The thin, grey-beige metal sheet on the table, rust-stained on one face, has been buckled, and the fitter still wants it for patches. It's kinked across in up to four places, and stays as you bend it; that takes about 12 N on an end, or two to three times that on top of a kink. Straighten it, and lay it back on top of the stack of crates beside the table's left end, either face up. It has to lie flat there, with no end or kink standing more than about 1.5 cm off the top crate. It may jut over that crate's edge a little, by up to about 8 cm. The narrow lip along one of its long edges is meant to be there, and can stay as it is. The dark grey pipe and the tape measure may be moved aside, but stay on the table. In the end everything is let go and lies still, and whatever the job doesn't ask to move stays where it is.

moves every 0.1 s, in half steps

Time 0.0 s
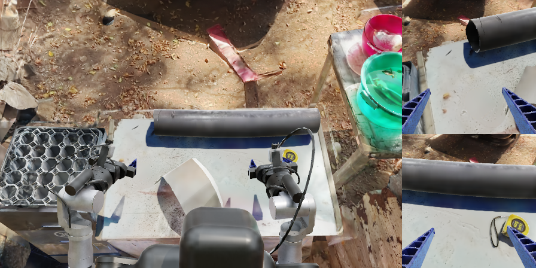C563 R556775364489558581599499514104e565772259 L424777366523559577596500471103e409764255

L512504490509510508500
L523510478519522518500
L531516469522524518492
L529514469522524518492
L530514471520524519491
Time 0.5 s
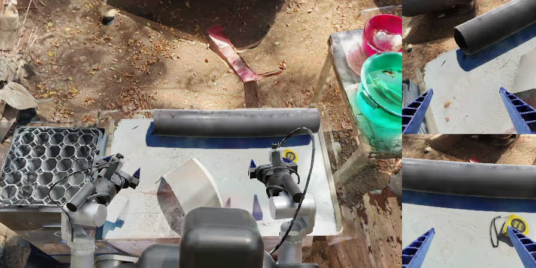C563 R556775364489558581599499514104e565772259 L429779361531548582586522455095e411764242

L529516469520524519495
L531516469519524518493
L527516471519522518495
L527514471520524519493
L526518469520524519495e412420465
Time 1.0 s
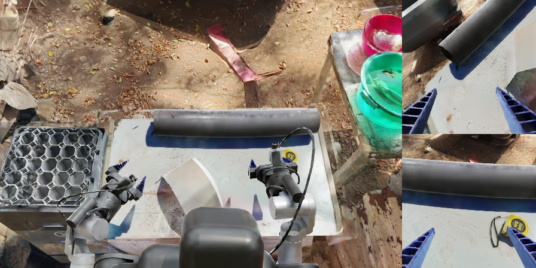C563 R556775364489558581599499514104e565772259 L437781354541537583569547445085e408757232

L526518469519524518493e347356497
L531528464516526521495
L533528462518526522494
L531524464519526521500
L531520466520526519493
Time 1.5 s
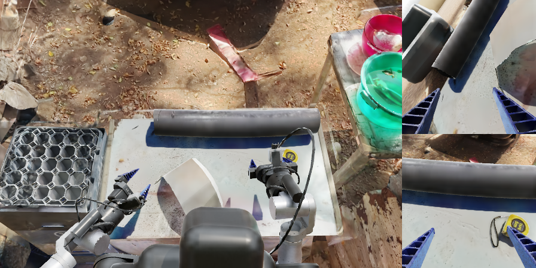C563 R556775364489558581599499514104e565772259 L445785346554529579545569444075e381729240

L530520468520526519495
L529518469519524521493e498498514
L527516471520524519495e503510503
L526514472522524518493
L526516472520524519495
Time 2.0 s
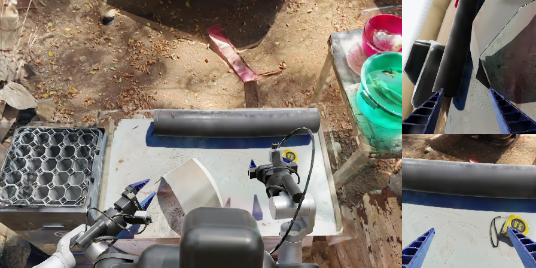C563 R556775364489558581599499514104e565772259 L451788339565525571522584451066e380727245

L527514474522524520494
L527514474522524520500e506514500
L526512475519522518493e507516496
L518508481516518515495
L515508484513514512500
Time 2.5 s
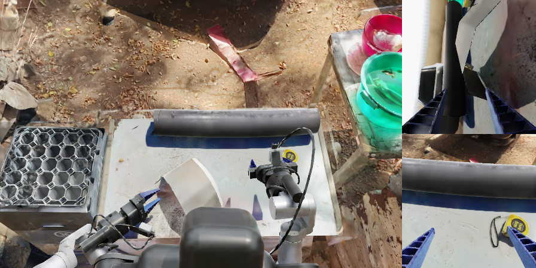C563 R556775364489558581599499514104e565772259 L459791332575525561496594467056e380729246

L508506491507508507500e505512491
L508504494506506503495e507514490
L505504494509506505495
L508504491507508507500
L510504493506508505500
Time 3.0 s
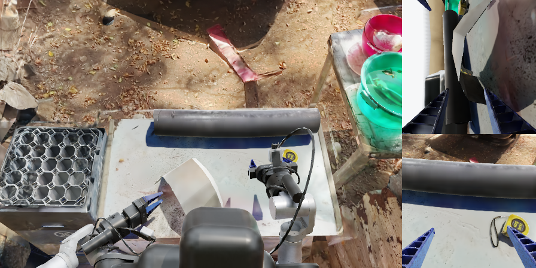C563 R556775364489558581599499514104e565772259 L461792330578525557489596473052e381731245

L510502493506508505500e507512487
L507504493506508505500e508514483
L503502497506504505500
hold
hold
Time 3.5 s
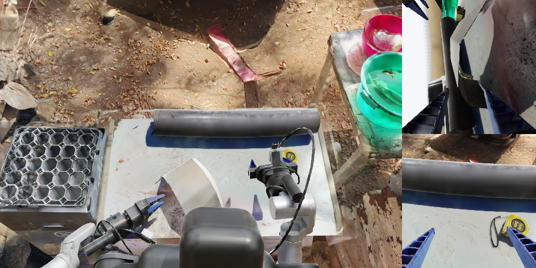C563 R556775364489558581599499514104e565772259 L462793329580526554484596477052e382733244

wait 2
L527500509504498501494
L550502514507498504494
L546498510
L536498512503500500492
L533500514503500503492e517530499
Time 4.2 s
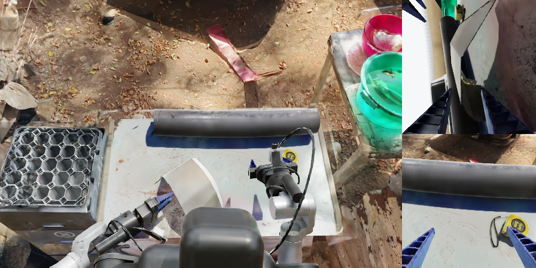C563 R556775364489558581599499514104e565772259 L471794332579526556481596481041e385739245

L533498512e516528501
L519494512
L516498509501500499491
L517500508501500499491
L513502507
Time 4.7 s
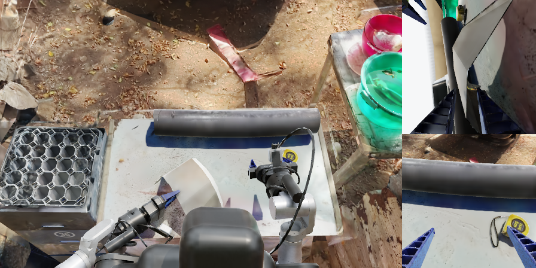C563 R556775364489558581599499514104e565772259 L476793334578525557481597482031e388743246

L510500507
L510502507
L510500507
L510502507
L507502504
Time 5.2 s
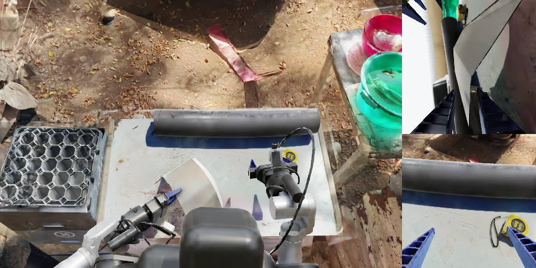C563 R556775364489558581599499514104e565772259 L479793336578525557481597483031e388744248

L504502501499500501469
L501502499499500501469
L501498499499502499484
L499504499499500499491
L499508499499500501492
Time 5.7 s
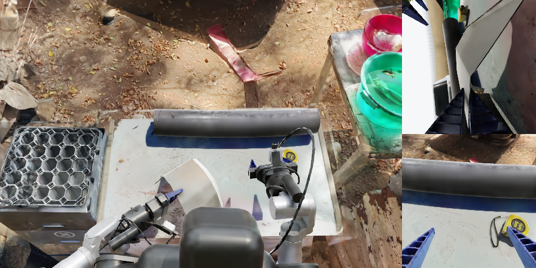C563 R556775364489558581599499514104e565772259 L479792336579525556482597483008e388744249

L497508497499500501492
L496506499
L496506499
L499506499
L499506499
L499506499
L499506499
L499506499
L499506499
L499506499
L499506499
L499506499
L499506499
L499506499
L500482506
L503460511
L506442517
L511436518501500499494
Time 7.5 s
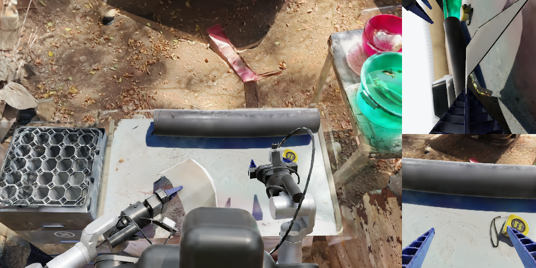C563 R556775364489558581599499514104e565772259 L479786338578527556480596481002e385740252

L511434518
L518426516
L515448511506502497500
L510472504
L507486501
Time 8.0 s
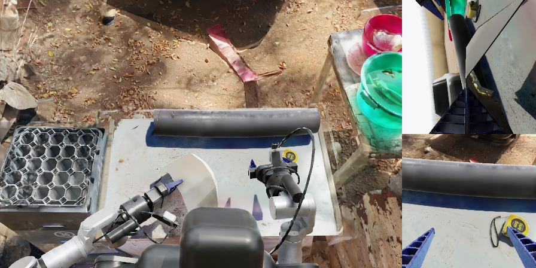C563 R556775364489558581599499514104e565772259 L480778341577527557480596481002e383735255

L508486500
L507486498
L506486500
L506490500
L504494501
L503496500
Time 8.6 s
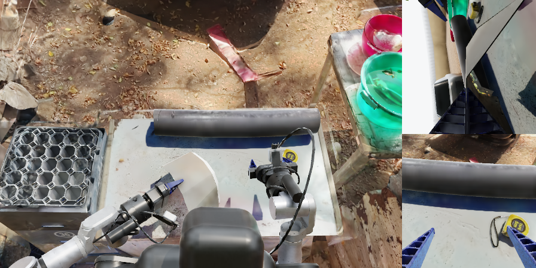C563 R556775364489558581599499514104e565772259 L481776341578526557481597482002e382735256

hold
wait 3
L497490509484494496498
L496482516470486491498
L498476517470484491498
L500476514469484493498
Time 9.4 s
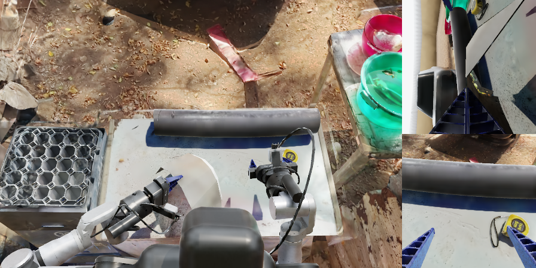C563 R556775364489558581599499514104e565772259 L480773344574533559490592461002e381729261

L499476516467484491498
L499476516469484490498
L496480516469484493498
L498482514469484493498
L499482516471484490498
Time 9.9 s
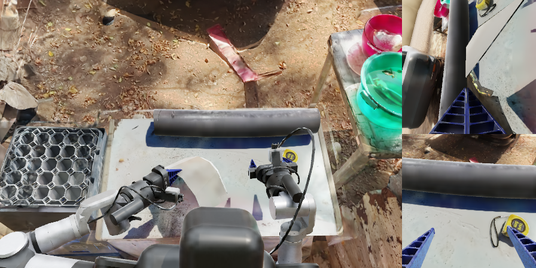C563 R556775364489558581599499514104e565772259 L479768348568545558506575434002e379721270

L499484516473482488498
L498488517476478488498
L498486517477476487498
L500486514475474485498
L500488514478474485498
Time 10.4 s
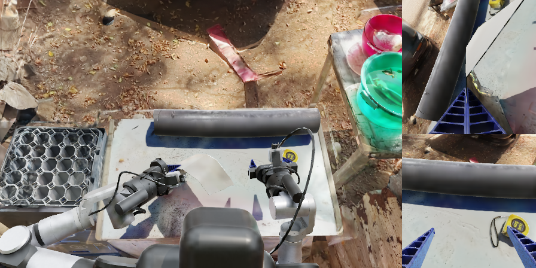C563 R556775364489558581599499514104e565772259 L479765351561551560531555422002e381722275

L502488513478476485498
L502490513475476485498
L502490515478476485498
L499492516478474485498
L498494514475474485498
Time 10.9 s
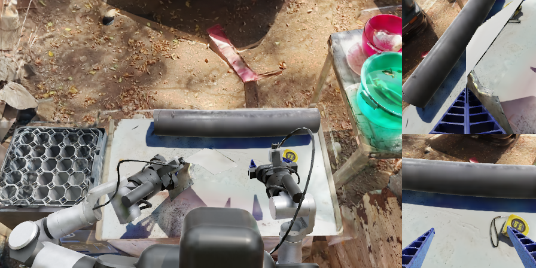C563 R556775364489558581599499514104e565772259 L479764354555557561555531422002e385727281

L499492513477474484498
L496494513478474485498
L498498511477476487498
L496500510475474485498
L497500509477474484498e520522516
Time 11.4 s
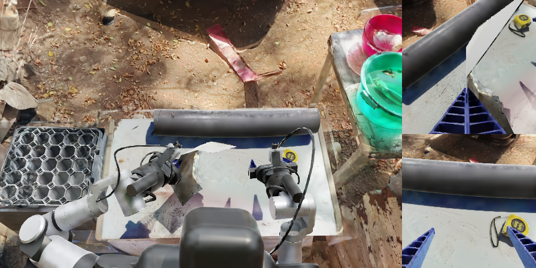C563 R556775364489558581599499514104e565772259 L479764356549564560575504434002e389731286

L496502507481474482498e519530506
L495504506485470481498
L492510503485470481498
L496510499485472481498
L494512500484470482498
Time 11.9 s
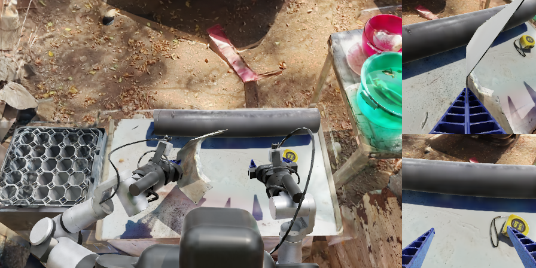C563 R556775364489558581599499514104e565772259 L478765356544565562588481458002e393739285

L496512499485470481498
L493514499485470481498
L491516495485470481498
L491516495487470482498
L493518493485472481498
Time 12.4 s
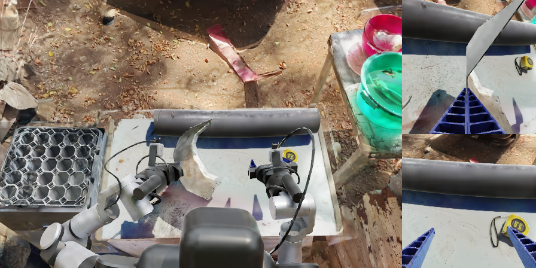C563 R556775364489558581599499514104e565772259 L477769355538566565591460487002e398747282

L494518495485472481498
L491518495484470482498
L493518493485470481498
L493518493485470481498
L494522489485470481498
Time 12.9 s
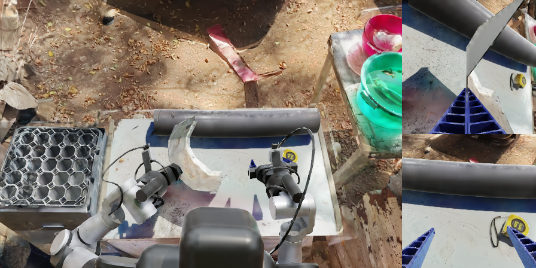C563 R556775364489558581599499514104e565772259 L476773354533568565583446515002e403753279

L495524487485470481498e530536473
L498528482487470479498e531538464
L498530479489470479498
L500534473491470481498
L503538470489470479498
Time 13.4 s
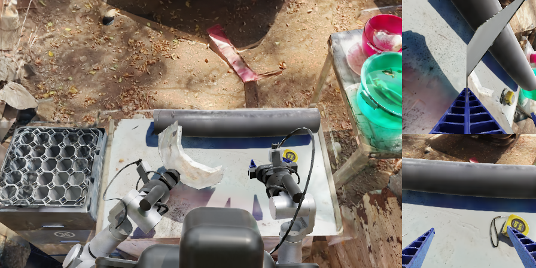C563 R556775364489558581599499514104e565772259 L474780350527569567563435542002e410763269

L506538467489470479498
L503538467488470481498
L505524477492484488498
L502520483494486489498
L502522483494480486498
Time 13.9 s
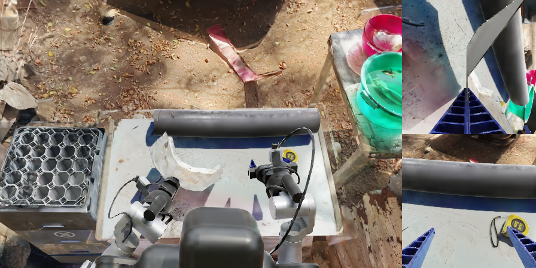C563 R556775364489558581599499514104e565772259 L475787344522570568539430560002e417768256

L505526480492482488498
L504516487496492493498
L502512489497492494498
L501514490497490494498
L504514487496492493498
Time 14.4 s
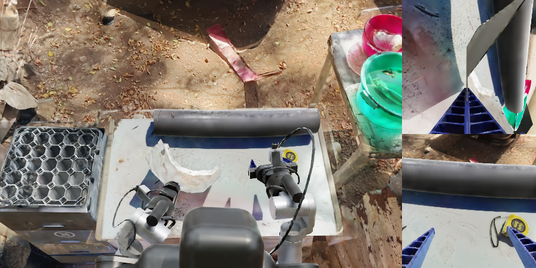C563 R556775364489558581599499514104e565772259 L475791341520571567527430566002e421770250

L501512490497492494498
L503512491497492494498
L504512490497492494498
L501512490496492496498
L501508493
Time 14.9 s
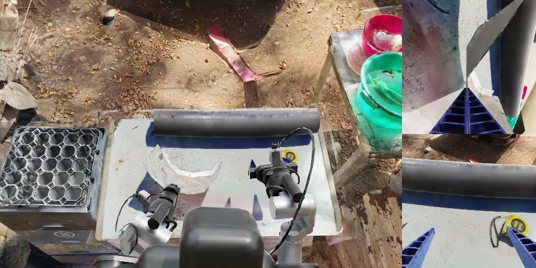C563 R556775364489558581599499514104e565772259 L475793339518572567519430569002e423770246

L503504497
L501504499e490498505
L501504499e490496505
hold
hold
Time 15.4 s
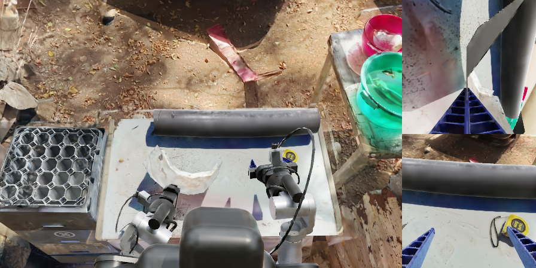C563 R556775364489558581599499514104e565772259 L475794339518572567519431570002e423770246

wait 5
L503520506
L503538511
L497546497499500501514
L492544485499500501505
L491544475
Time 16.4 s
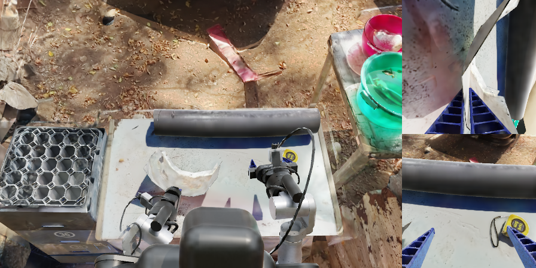C563 R556775364489558581599499514104e565772259 L476801339519571568519430569007e421769242

L489544471
L491546472497498500505
L491548475
L492546479496500502506
L492544482
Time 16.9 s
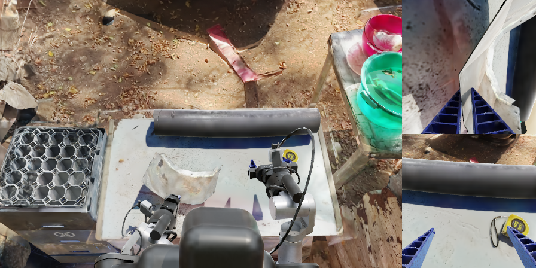C563 R556775364489558581599499514104e565772259 L475811334519571568519430569015e420766235

L492530482492500503516
L494514483489500503514
L494502483487500505508
L492500479485500505500
L492498479485500505500
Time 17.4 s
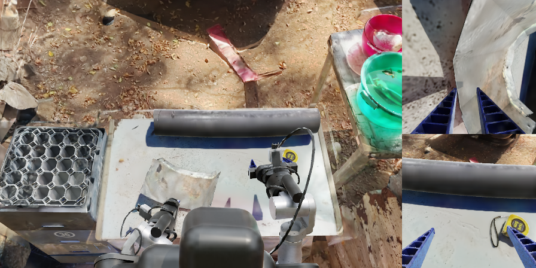C563 R556775364489558581599499514104e565772259 L473814329517579558521439577030e420767236

L492498485487500505500
L494500486489500503500
L496500493
L497498494496498502500e508504500
L497500489493498502500
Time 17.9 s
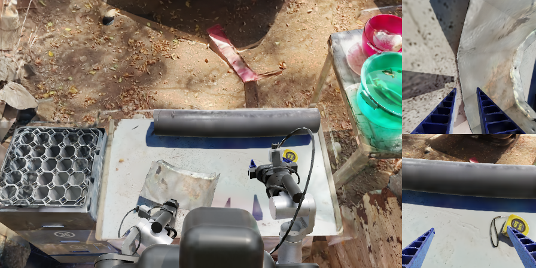C563 R556775364489558581599499514104e565772259 L472814326515584552522446581030e421768239

L495500490492500503500
L494500489492500503500
L497500492
L498500496
hold
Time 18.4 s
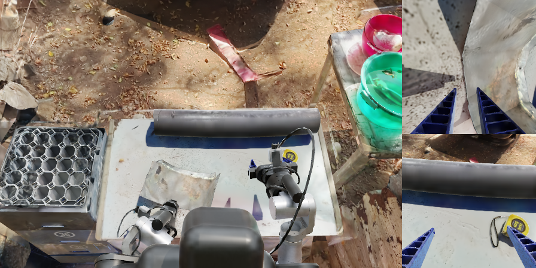C563 R556775364489558581599499514104e565772260 L472814324514586549523450583030e422769241

hold
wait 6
R474504487489500500482 L500478506487502505500
R445508474477498501482 L502456510479504508500
R437502477480496501491e514490546 L506446522486504506500
R440502477480496501482e523486549 L498454523488508508500
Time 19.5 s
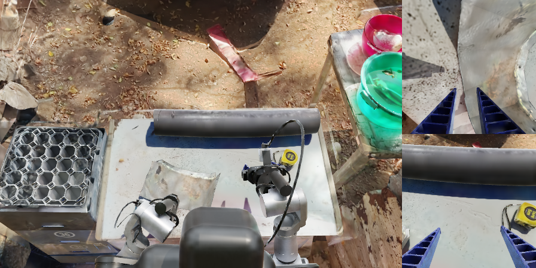C563 R547777359488569572599502514082e566769267 L472807325510593536527463589030e424770256

R440506471477496498482 L492456526489514506500e432460631
R443504476480496501490 L490462526492514506500e401436632
R440506477479496502482e631424592 L476468532498520511490
R444508472476496497482e637394611 L483468530496524507490
R451510471476496494491e578406598 L480472530497520506494e462452555
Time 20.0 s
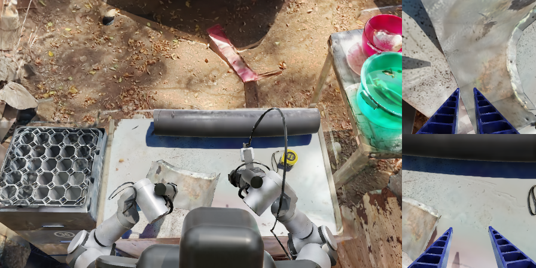C563 R532779352485581557599508515053e582758285 L469799330511596527542471586021e412761279

R452508475479496494481 L478470532497520506493
R441510472477498498482 L478468529496522507493
R450506478480498498491e486448558 L480470530497518506500e470448543
R450506478480496498482e478452553 L478474529496520504494e463440539
R444508475477498498482 L476476529496524507495
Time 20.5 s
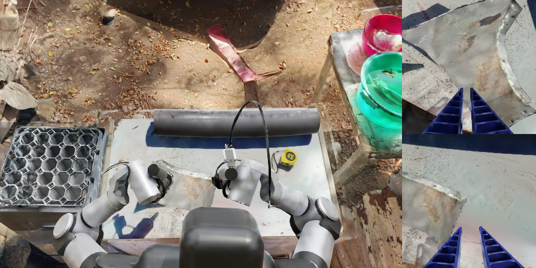C563 R517781344485592537598509516022e580742303 L464791337511597521562477575011e404747291

R445508476479498499491 L480480528497520506500
R445506474477498501482e460472534 L478482526496518504500e477448525
R444508472476498499482e459470533 L477484525496520504500e473438526
R447506478479498499494 L477486525497518506500
R470504488489500500500 L488494513499510504500
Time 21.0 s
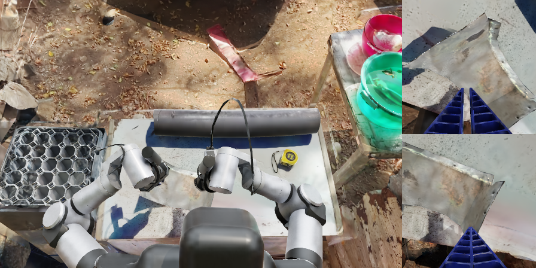C563 R503783337484597518598513516000e569737310 L459787343511598516575481563010e400736297

R494502497e508474512 L482492516497514506500
R501500499e519464515 L477490519495520506500e485446519
R504500504 L478488523496516504500e482438519
L484494515499510504500
Re512472511 L490496510497508503490
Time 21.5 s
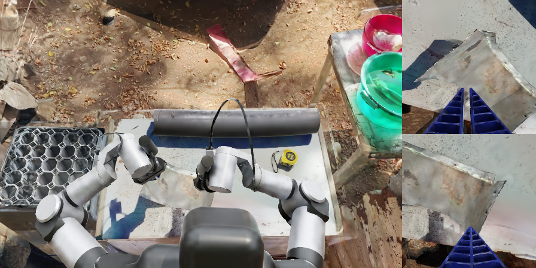C563 R503783337484597517598513515000e571733312 L455785346509599512584486552006e398727300

Re515460514 L490496510497510503490
R504498504 L489494512499508501500e492462509
L490496507499508501500e490458507
Re513460512 L485496510499508504500
Re515452514 L493496507497508503500
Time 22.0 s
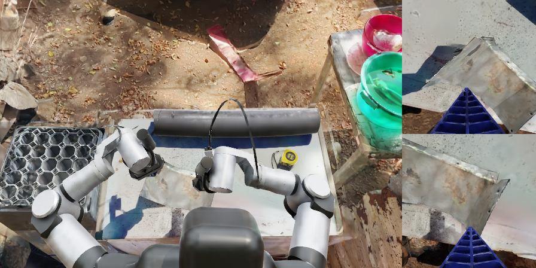C563 R502783337484597517598513516000e573727314 L453784349508599510588488545000e398722302

R506500503 L492496509499506501500
L495498506e497476506
L497498503e496478504
Re507474507 L494498503
Re506478505
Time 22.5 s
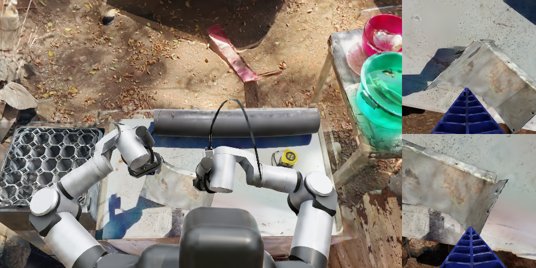C563 R503783337484597517598513515000e574723315 L452783350508599509590489543000e397719302

hold
hold
hold
hold
hold
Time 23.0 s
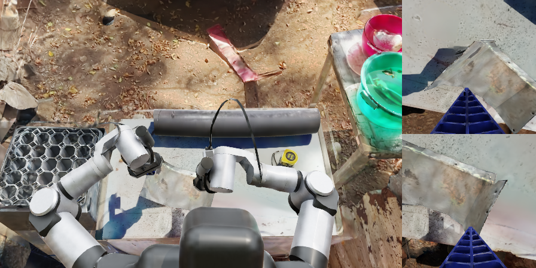C563 R503783337485597517598513515000e574723315 L452783350508599509589489543000e398719303

hold
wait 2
R501528499497500492500 L497530500502502510500
R503558494497500483500 L494560500503502517500
R501548493497498486500 L501550493502502513500
R503542494497500489500 L496546493502502510500
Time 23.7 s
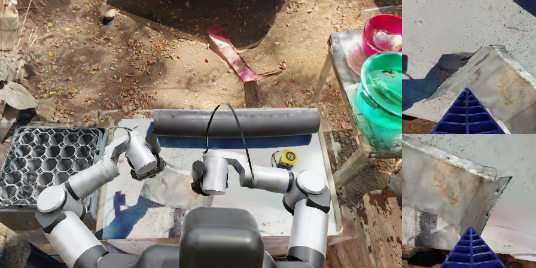C563 R503792336493599516599505515000e570725316 L450792350499599512590496543000e400722304

R506552497497500486500e473498505 L491556497503502514500
R511548494495500490500e489496503 L490552496500502508500
R518530498 L487536499e497502497
R518522498 L480530506e494498495
R522526494 L475530507
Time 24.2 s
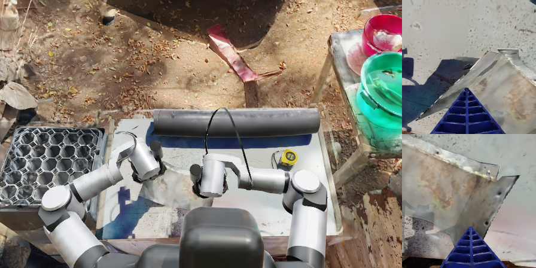C563 R505800336497599514599501515000e569725316 L448802351496599513591498541000e401725303

R527530492 L470532505
R527530492 L472532504
R525530493 L472532504
R527530492 L470532502
R528532491 L473532502
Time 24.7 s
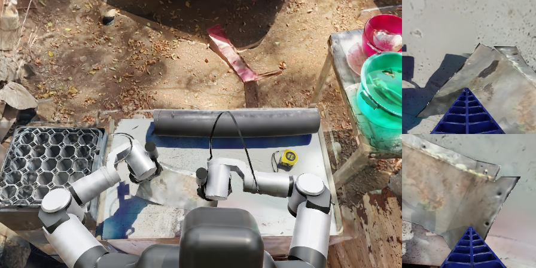C563 R508805335496599515599502515000e572728314 L445808352497599513591498541000e400727302

R528534491 L473532502
R525538491 L480532501
R522540491 L486530500
R518542492 L491530497
R518542489 L497528494
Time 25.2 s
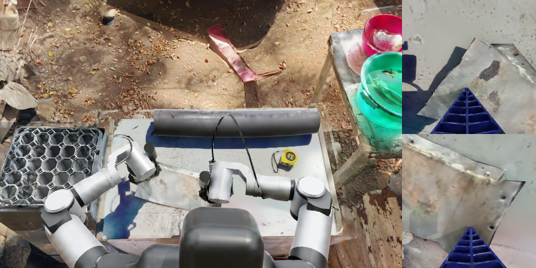C563 R510812336495599516599503515000e574731312 L442814354495599514591499542000e401729301

R521536487496500493500 L498524493
R518534487496500493500 L501520490
R514534488497500494500 L504518490
R514532488 L505518488
R512530487 L505518488
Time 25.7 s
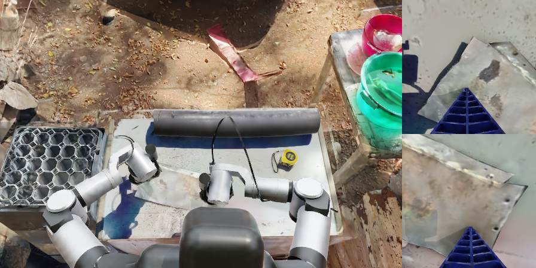C563 R511816336496599516599501515000e573733311 L442816354494599514591500542000e401730301

R509526487 L508518488
R508526488 L508520488
R508526488 L507522487
R508524488 L507520487
R508520488 L507518487
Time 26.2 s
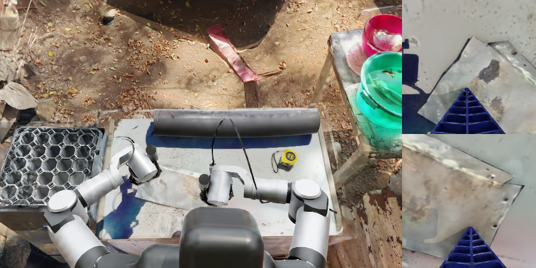C563 R511819336497599516599501515000e573733311 L442818354494599514591500542000e402731302

R508518488 L507516487
R508516488 L507514487
R508516488 L507512487
R507516490 L507512487
R507516490 L507512487
R508516488 L507512487
R508516488 L507512487
R508516488 L507512487
R508516488 L507512487
R508516488 L507512487
R508516488 L507512487
R508516488 L507512487
R508516488 L507512487
R505476491 L518472489
R504436496 L527432492
R514420508501504501514 L533434509499492499514
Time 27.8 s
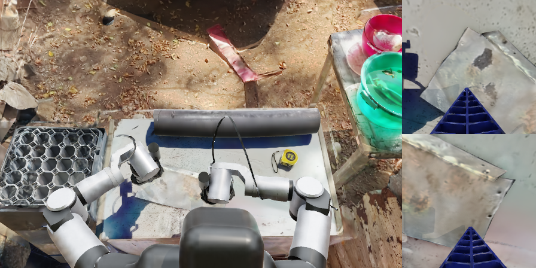C563 R513811334498599514599500515001e575730312 L445811353494599512590500543002e403729303

R526428510506510505513 L537460516496480496508
R527454503504508504509 L531482507496484496500
R534464502503508506524 L527488512497482497500
R551464498504514507523 L531496510493478496505
R552466500504516507512e563492468 L536496512494478495506
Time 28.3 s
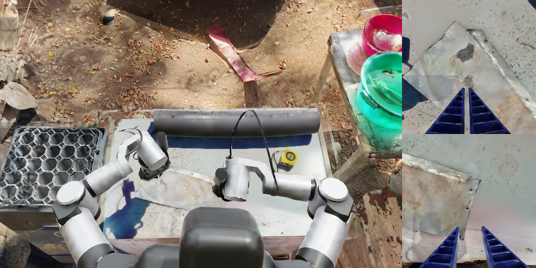C563 R523799335496598518600504504034e588724309 L454807355496600506581500559009e409729308

R549466497504514507524e560492465 L533496512494476497511
R557464498506516508523 L536494512493476496508
R554468498506514508512 L533494512494480495500
R552468497504514507524 L532496513494478495508
R557464498504516507523 L536496512493476496507
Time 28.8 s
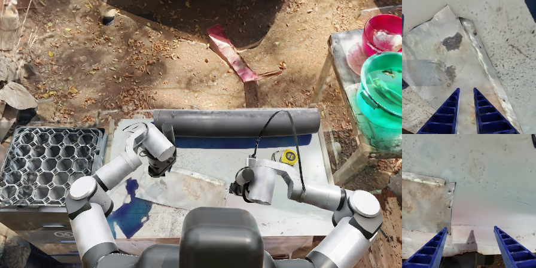C563 R536791335492597523599510492068e602719300 L461806358499600500568501574021e417730312

R554466501506514505512 L534496510494478497500
R552468500506514505524 L534496510494478497508
R554466498504514507523 L534496510494478495508
R552468500506514505512 L531494510494480495500
R530482500504508504500e523486467 L519496506497488497500
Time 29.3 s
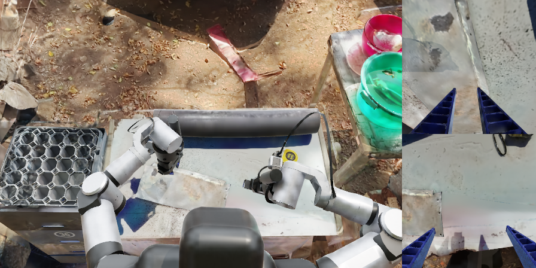C563 R551782335490595529596516479102e614709287 L470805361503600494551504586032e426730316

R508494500e507504487 L526496508496484496507
L533498509493478496507e529488513
L533496509493480496500e529486513
L513498507497490500500
L513500504499490499508
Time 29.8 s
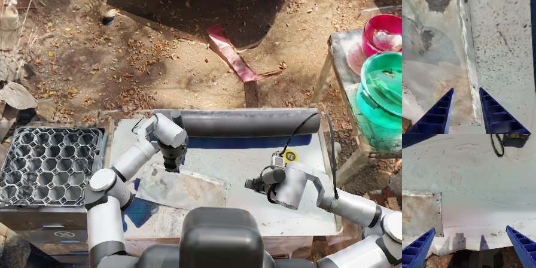C563 R552782335490595529596517478102e615709285 L475805362506599490537507592040e431728318

L519500504497488497508
L519498504497490497500
L516496504499492499500
L516498504499494499500
L516498504497494497500
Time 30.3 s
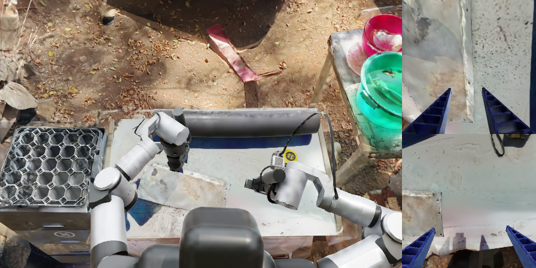C563 R552782335490595529596517478102e615709285 L479804363508599489530508595045e435728318

L513498504497492497500
L511498502499492499500
L510498501
L506498500
hold
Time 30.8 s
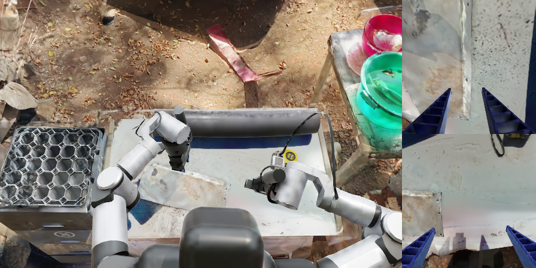C563 R552782335490595529596517478102e615709285 L480804364509599488526509596045e437728319

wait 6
L506524497
L507544496
L503538494499502501500
L500530497
L503528497
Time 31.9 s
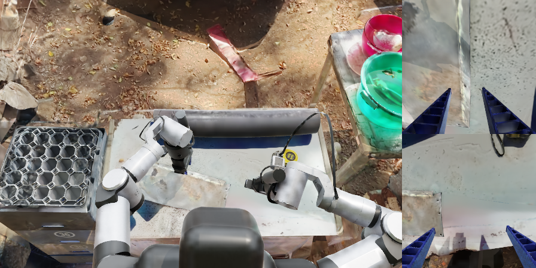C563 R552782335490595529596517478102e615709285 L482811363510599488527509596045e439730318

L501528496
L500524497
L500518497500502500500
L500516497
L499514499
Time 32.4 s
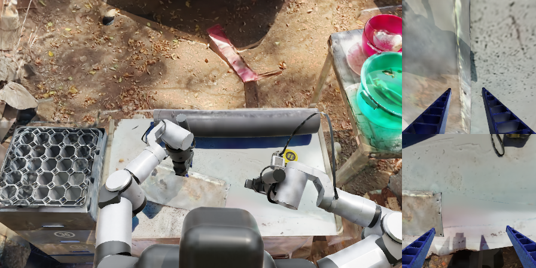C563 R552782335490595529596517478102e615709285 L483816363510599488527509596045e441732317

L499514499
L497514497
L497510497
L499508499
L499508499
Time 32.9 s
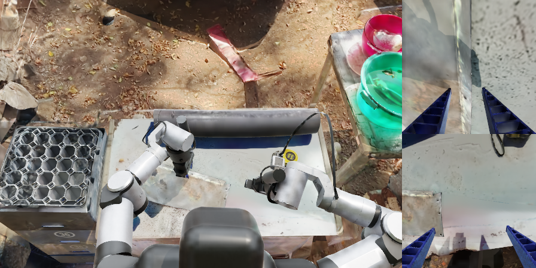C563 R552782335490595529596517478102e615709285 L484818362510599488527509596045e442733317

L497504500500500500460
L497502500499500501460
L497502500501500501469
L499504501501502501483
L497504500500502500483
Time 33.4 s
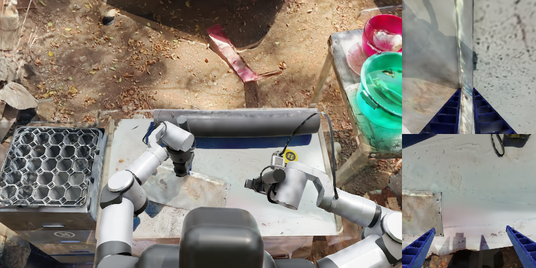C563 R552782335490595529596517478102e615709285 L484818362510599488528509596017e442733317

L497504500500500500483
L497504500
L497504500
L497504500
L497504500
L497504500
L497504500
L497504500
L497504500
L497504500
L497504500
L497504500
L497504500
L497504500
L496474496
L494446495
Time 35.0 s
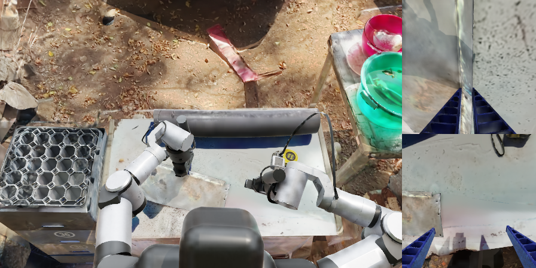C563 R552782335490595529596517478102e615709285 L483815362510599488527509596015e440732317

L482422484499508504484
L469412474497516506487
L464410472497520506490
L462410473497520506492
L464410472495520506494
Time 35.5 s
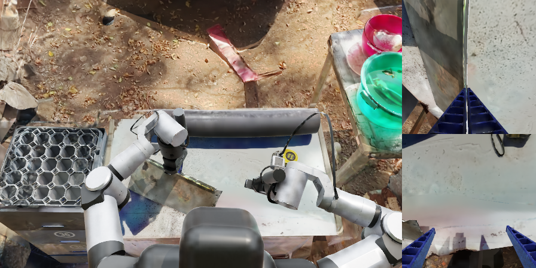C563 R552782335490595529596517478102e615709285 L475796355503599483539514591004e429725318

L461408472496518507500
L461408472497518506500e463436504
L461408472497520506500e465428503
L474448487500512506500
L494484497
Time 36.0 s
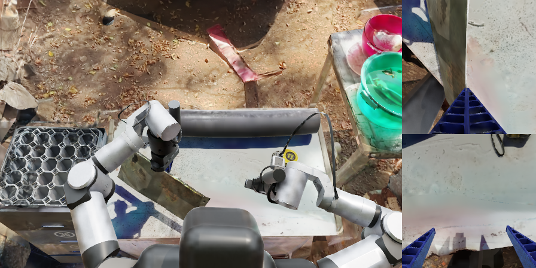C563 R552782335490595529596517478102e615709285 L466775348496598480551519584002e421712319

hold
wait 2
L470486500496512504498
L443472499492522509498
L442472503495518509498
L442472503495520509498
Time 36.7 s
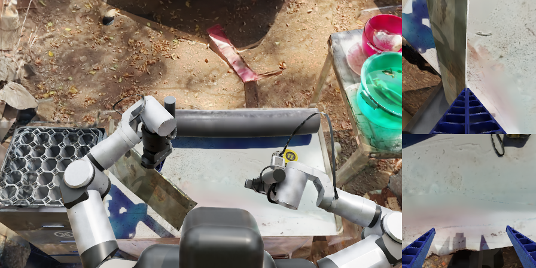C563 R552782335490595529596517478102e615709285 L458771348490597477560524576002e420708319

L435470502493524510498
L441472505496520510498
L439474503495520509498
L434472504493524510498
L438474505496520510498
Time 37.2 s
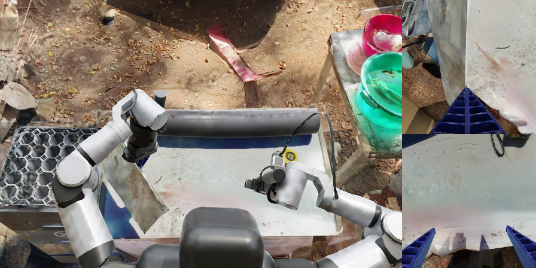C563 R552782335490595529596517478102e615709285 L441764348476594475574534558002e418696317

L439482503495520509498
L431488504492522509498
L432488505495518509498
L432494508496516507498
L430500508495518509498
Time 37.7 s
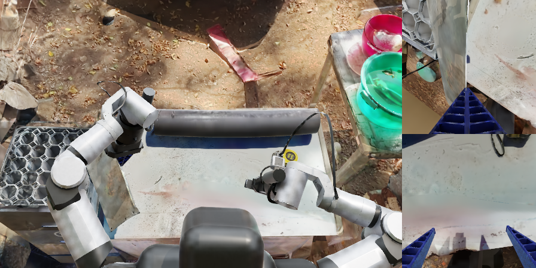C563 R552782335490595529596517478102e615709285 L426762350466591476581541542002e415691315

L427502508495518509498e490482490
L456502503497510506498e496478493
L454500506497508506498
L439504509495516506498
L423506510496516507498
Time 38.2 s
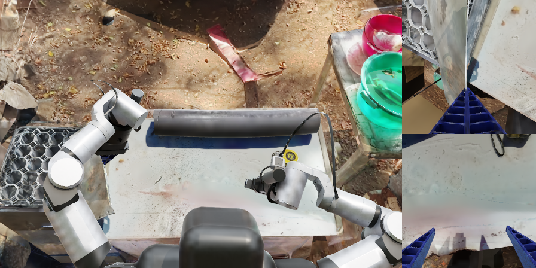C563 R552782335490595529596517478102e615709285 L409763352457587478584548526002e413689313

L452506504497510506498e491488492
L452506504497510506498e493490493
L437502509496518507498
L425506507495518509498
L452506502496510504498
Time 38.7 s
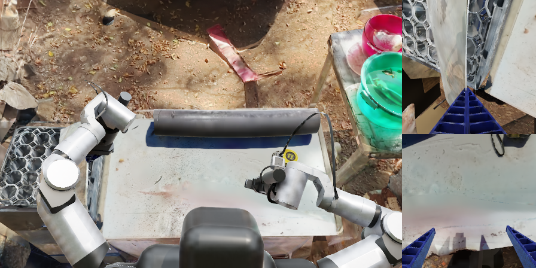C563 R552782335490595529596517478102e615709285 L396764354450585481584553514002e410688311

L452506504496510504498
L435506508496516507498
L424506505495516509498
L451504503496510504498
L452506504496510504498
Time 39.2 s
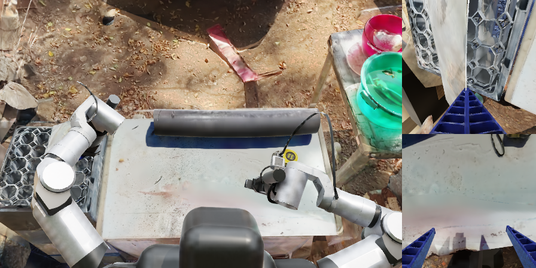C563 R552782335490595529596517478102e615709285 L381766356444581485582557500002e406690309

L435508508496518507498
L424510505495518509498e473522485
L456506503496510504498e481520491
L477532501499502501498
L475554504499506501498
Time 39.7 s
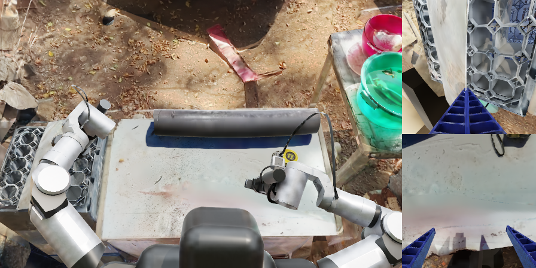C563 R552782335490595529596517478102e615709285 L370769357439579489580560491002e403694308

L474552498497506503498
L487550496
L500560500
L501560499e506546508
L497536497e500534503
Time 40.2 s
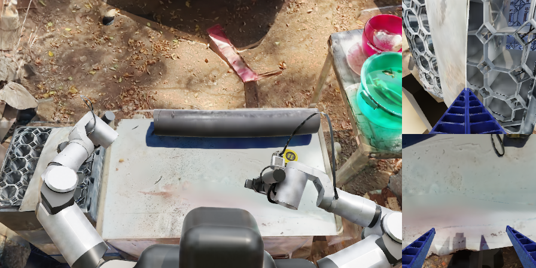C563 R552782335490595529596517478102e615709285 L368785358438578490578561487002e404703310

L501534496
L503534497
L503532497
L501524499
L501520499
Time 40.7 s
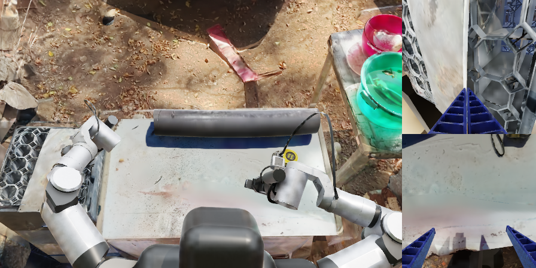C563 R552782335490595529596517478102e615709285 L368792357438578490579561488003e405707311

L501516499
L501516499
L500514500
L501514499
L501514499
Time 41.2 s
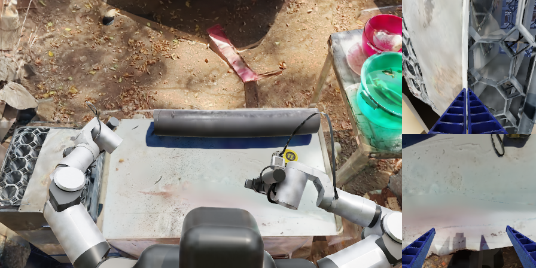C563 R552782335490595529596517478102e615709285 L369795357438578490578561488004e406709311

L501512499
L499508499
L499504499
hold
hold
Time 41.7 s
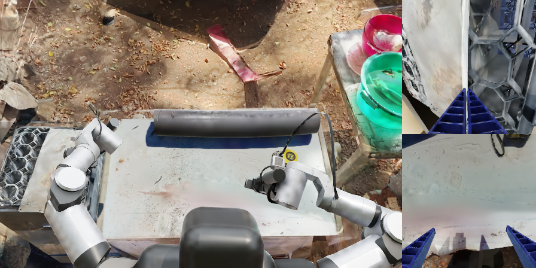C563 R552782335490595529596517478102e615709285 L369796357438578490578561488004e406709311

L500498500500500500519
L500494500500500500519
L527464503500500500513
L550434508
L554416515501500499538
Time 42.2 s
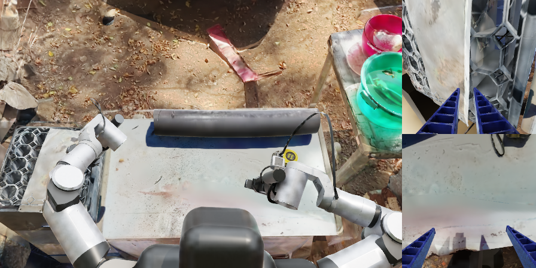C563 R552782335490595529596517478102e615709285 L374789357438578489578561488021e406706312

L544410511501500499538
L537408510501500499540
L534406510501502499540
L520444508501502501536
L507482504501500501519
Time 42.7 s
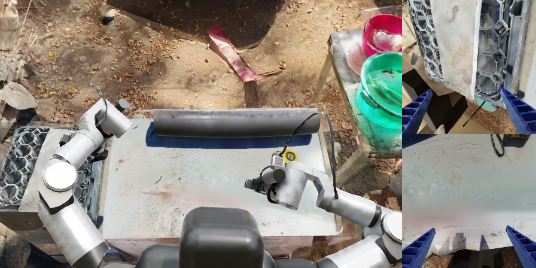C563 R552782335490595529596517478102e615709285 L383769359439578490579560488097e407695311

L500498500500500500505
hold
hold
hold
hold
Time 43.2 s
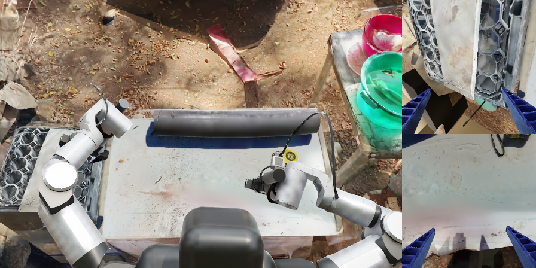C563 R552782335490595529596517478102e615709285 L383769359438578490579560488102e407695311

hold
hold
hold
hold
hold
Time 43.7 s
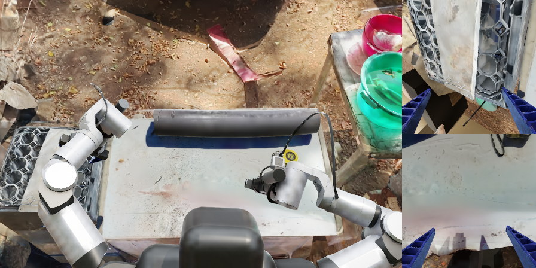C563 R552782335490595529596517478102e615709285 L383768359438578490579560488102e407695311

hold
hold
hold
hold
hold
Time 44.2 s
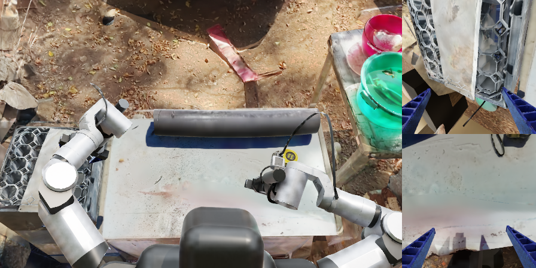C563 R552782335490595529596517478102e615709285 L383768359438578490579560488102e407695311

done
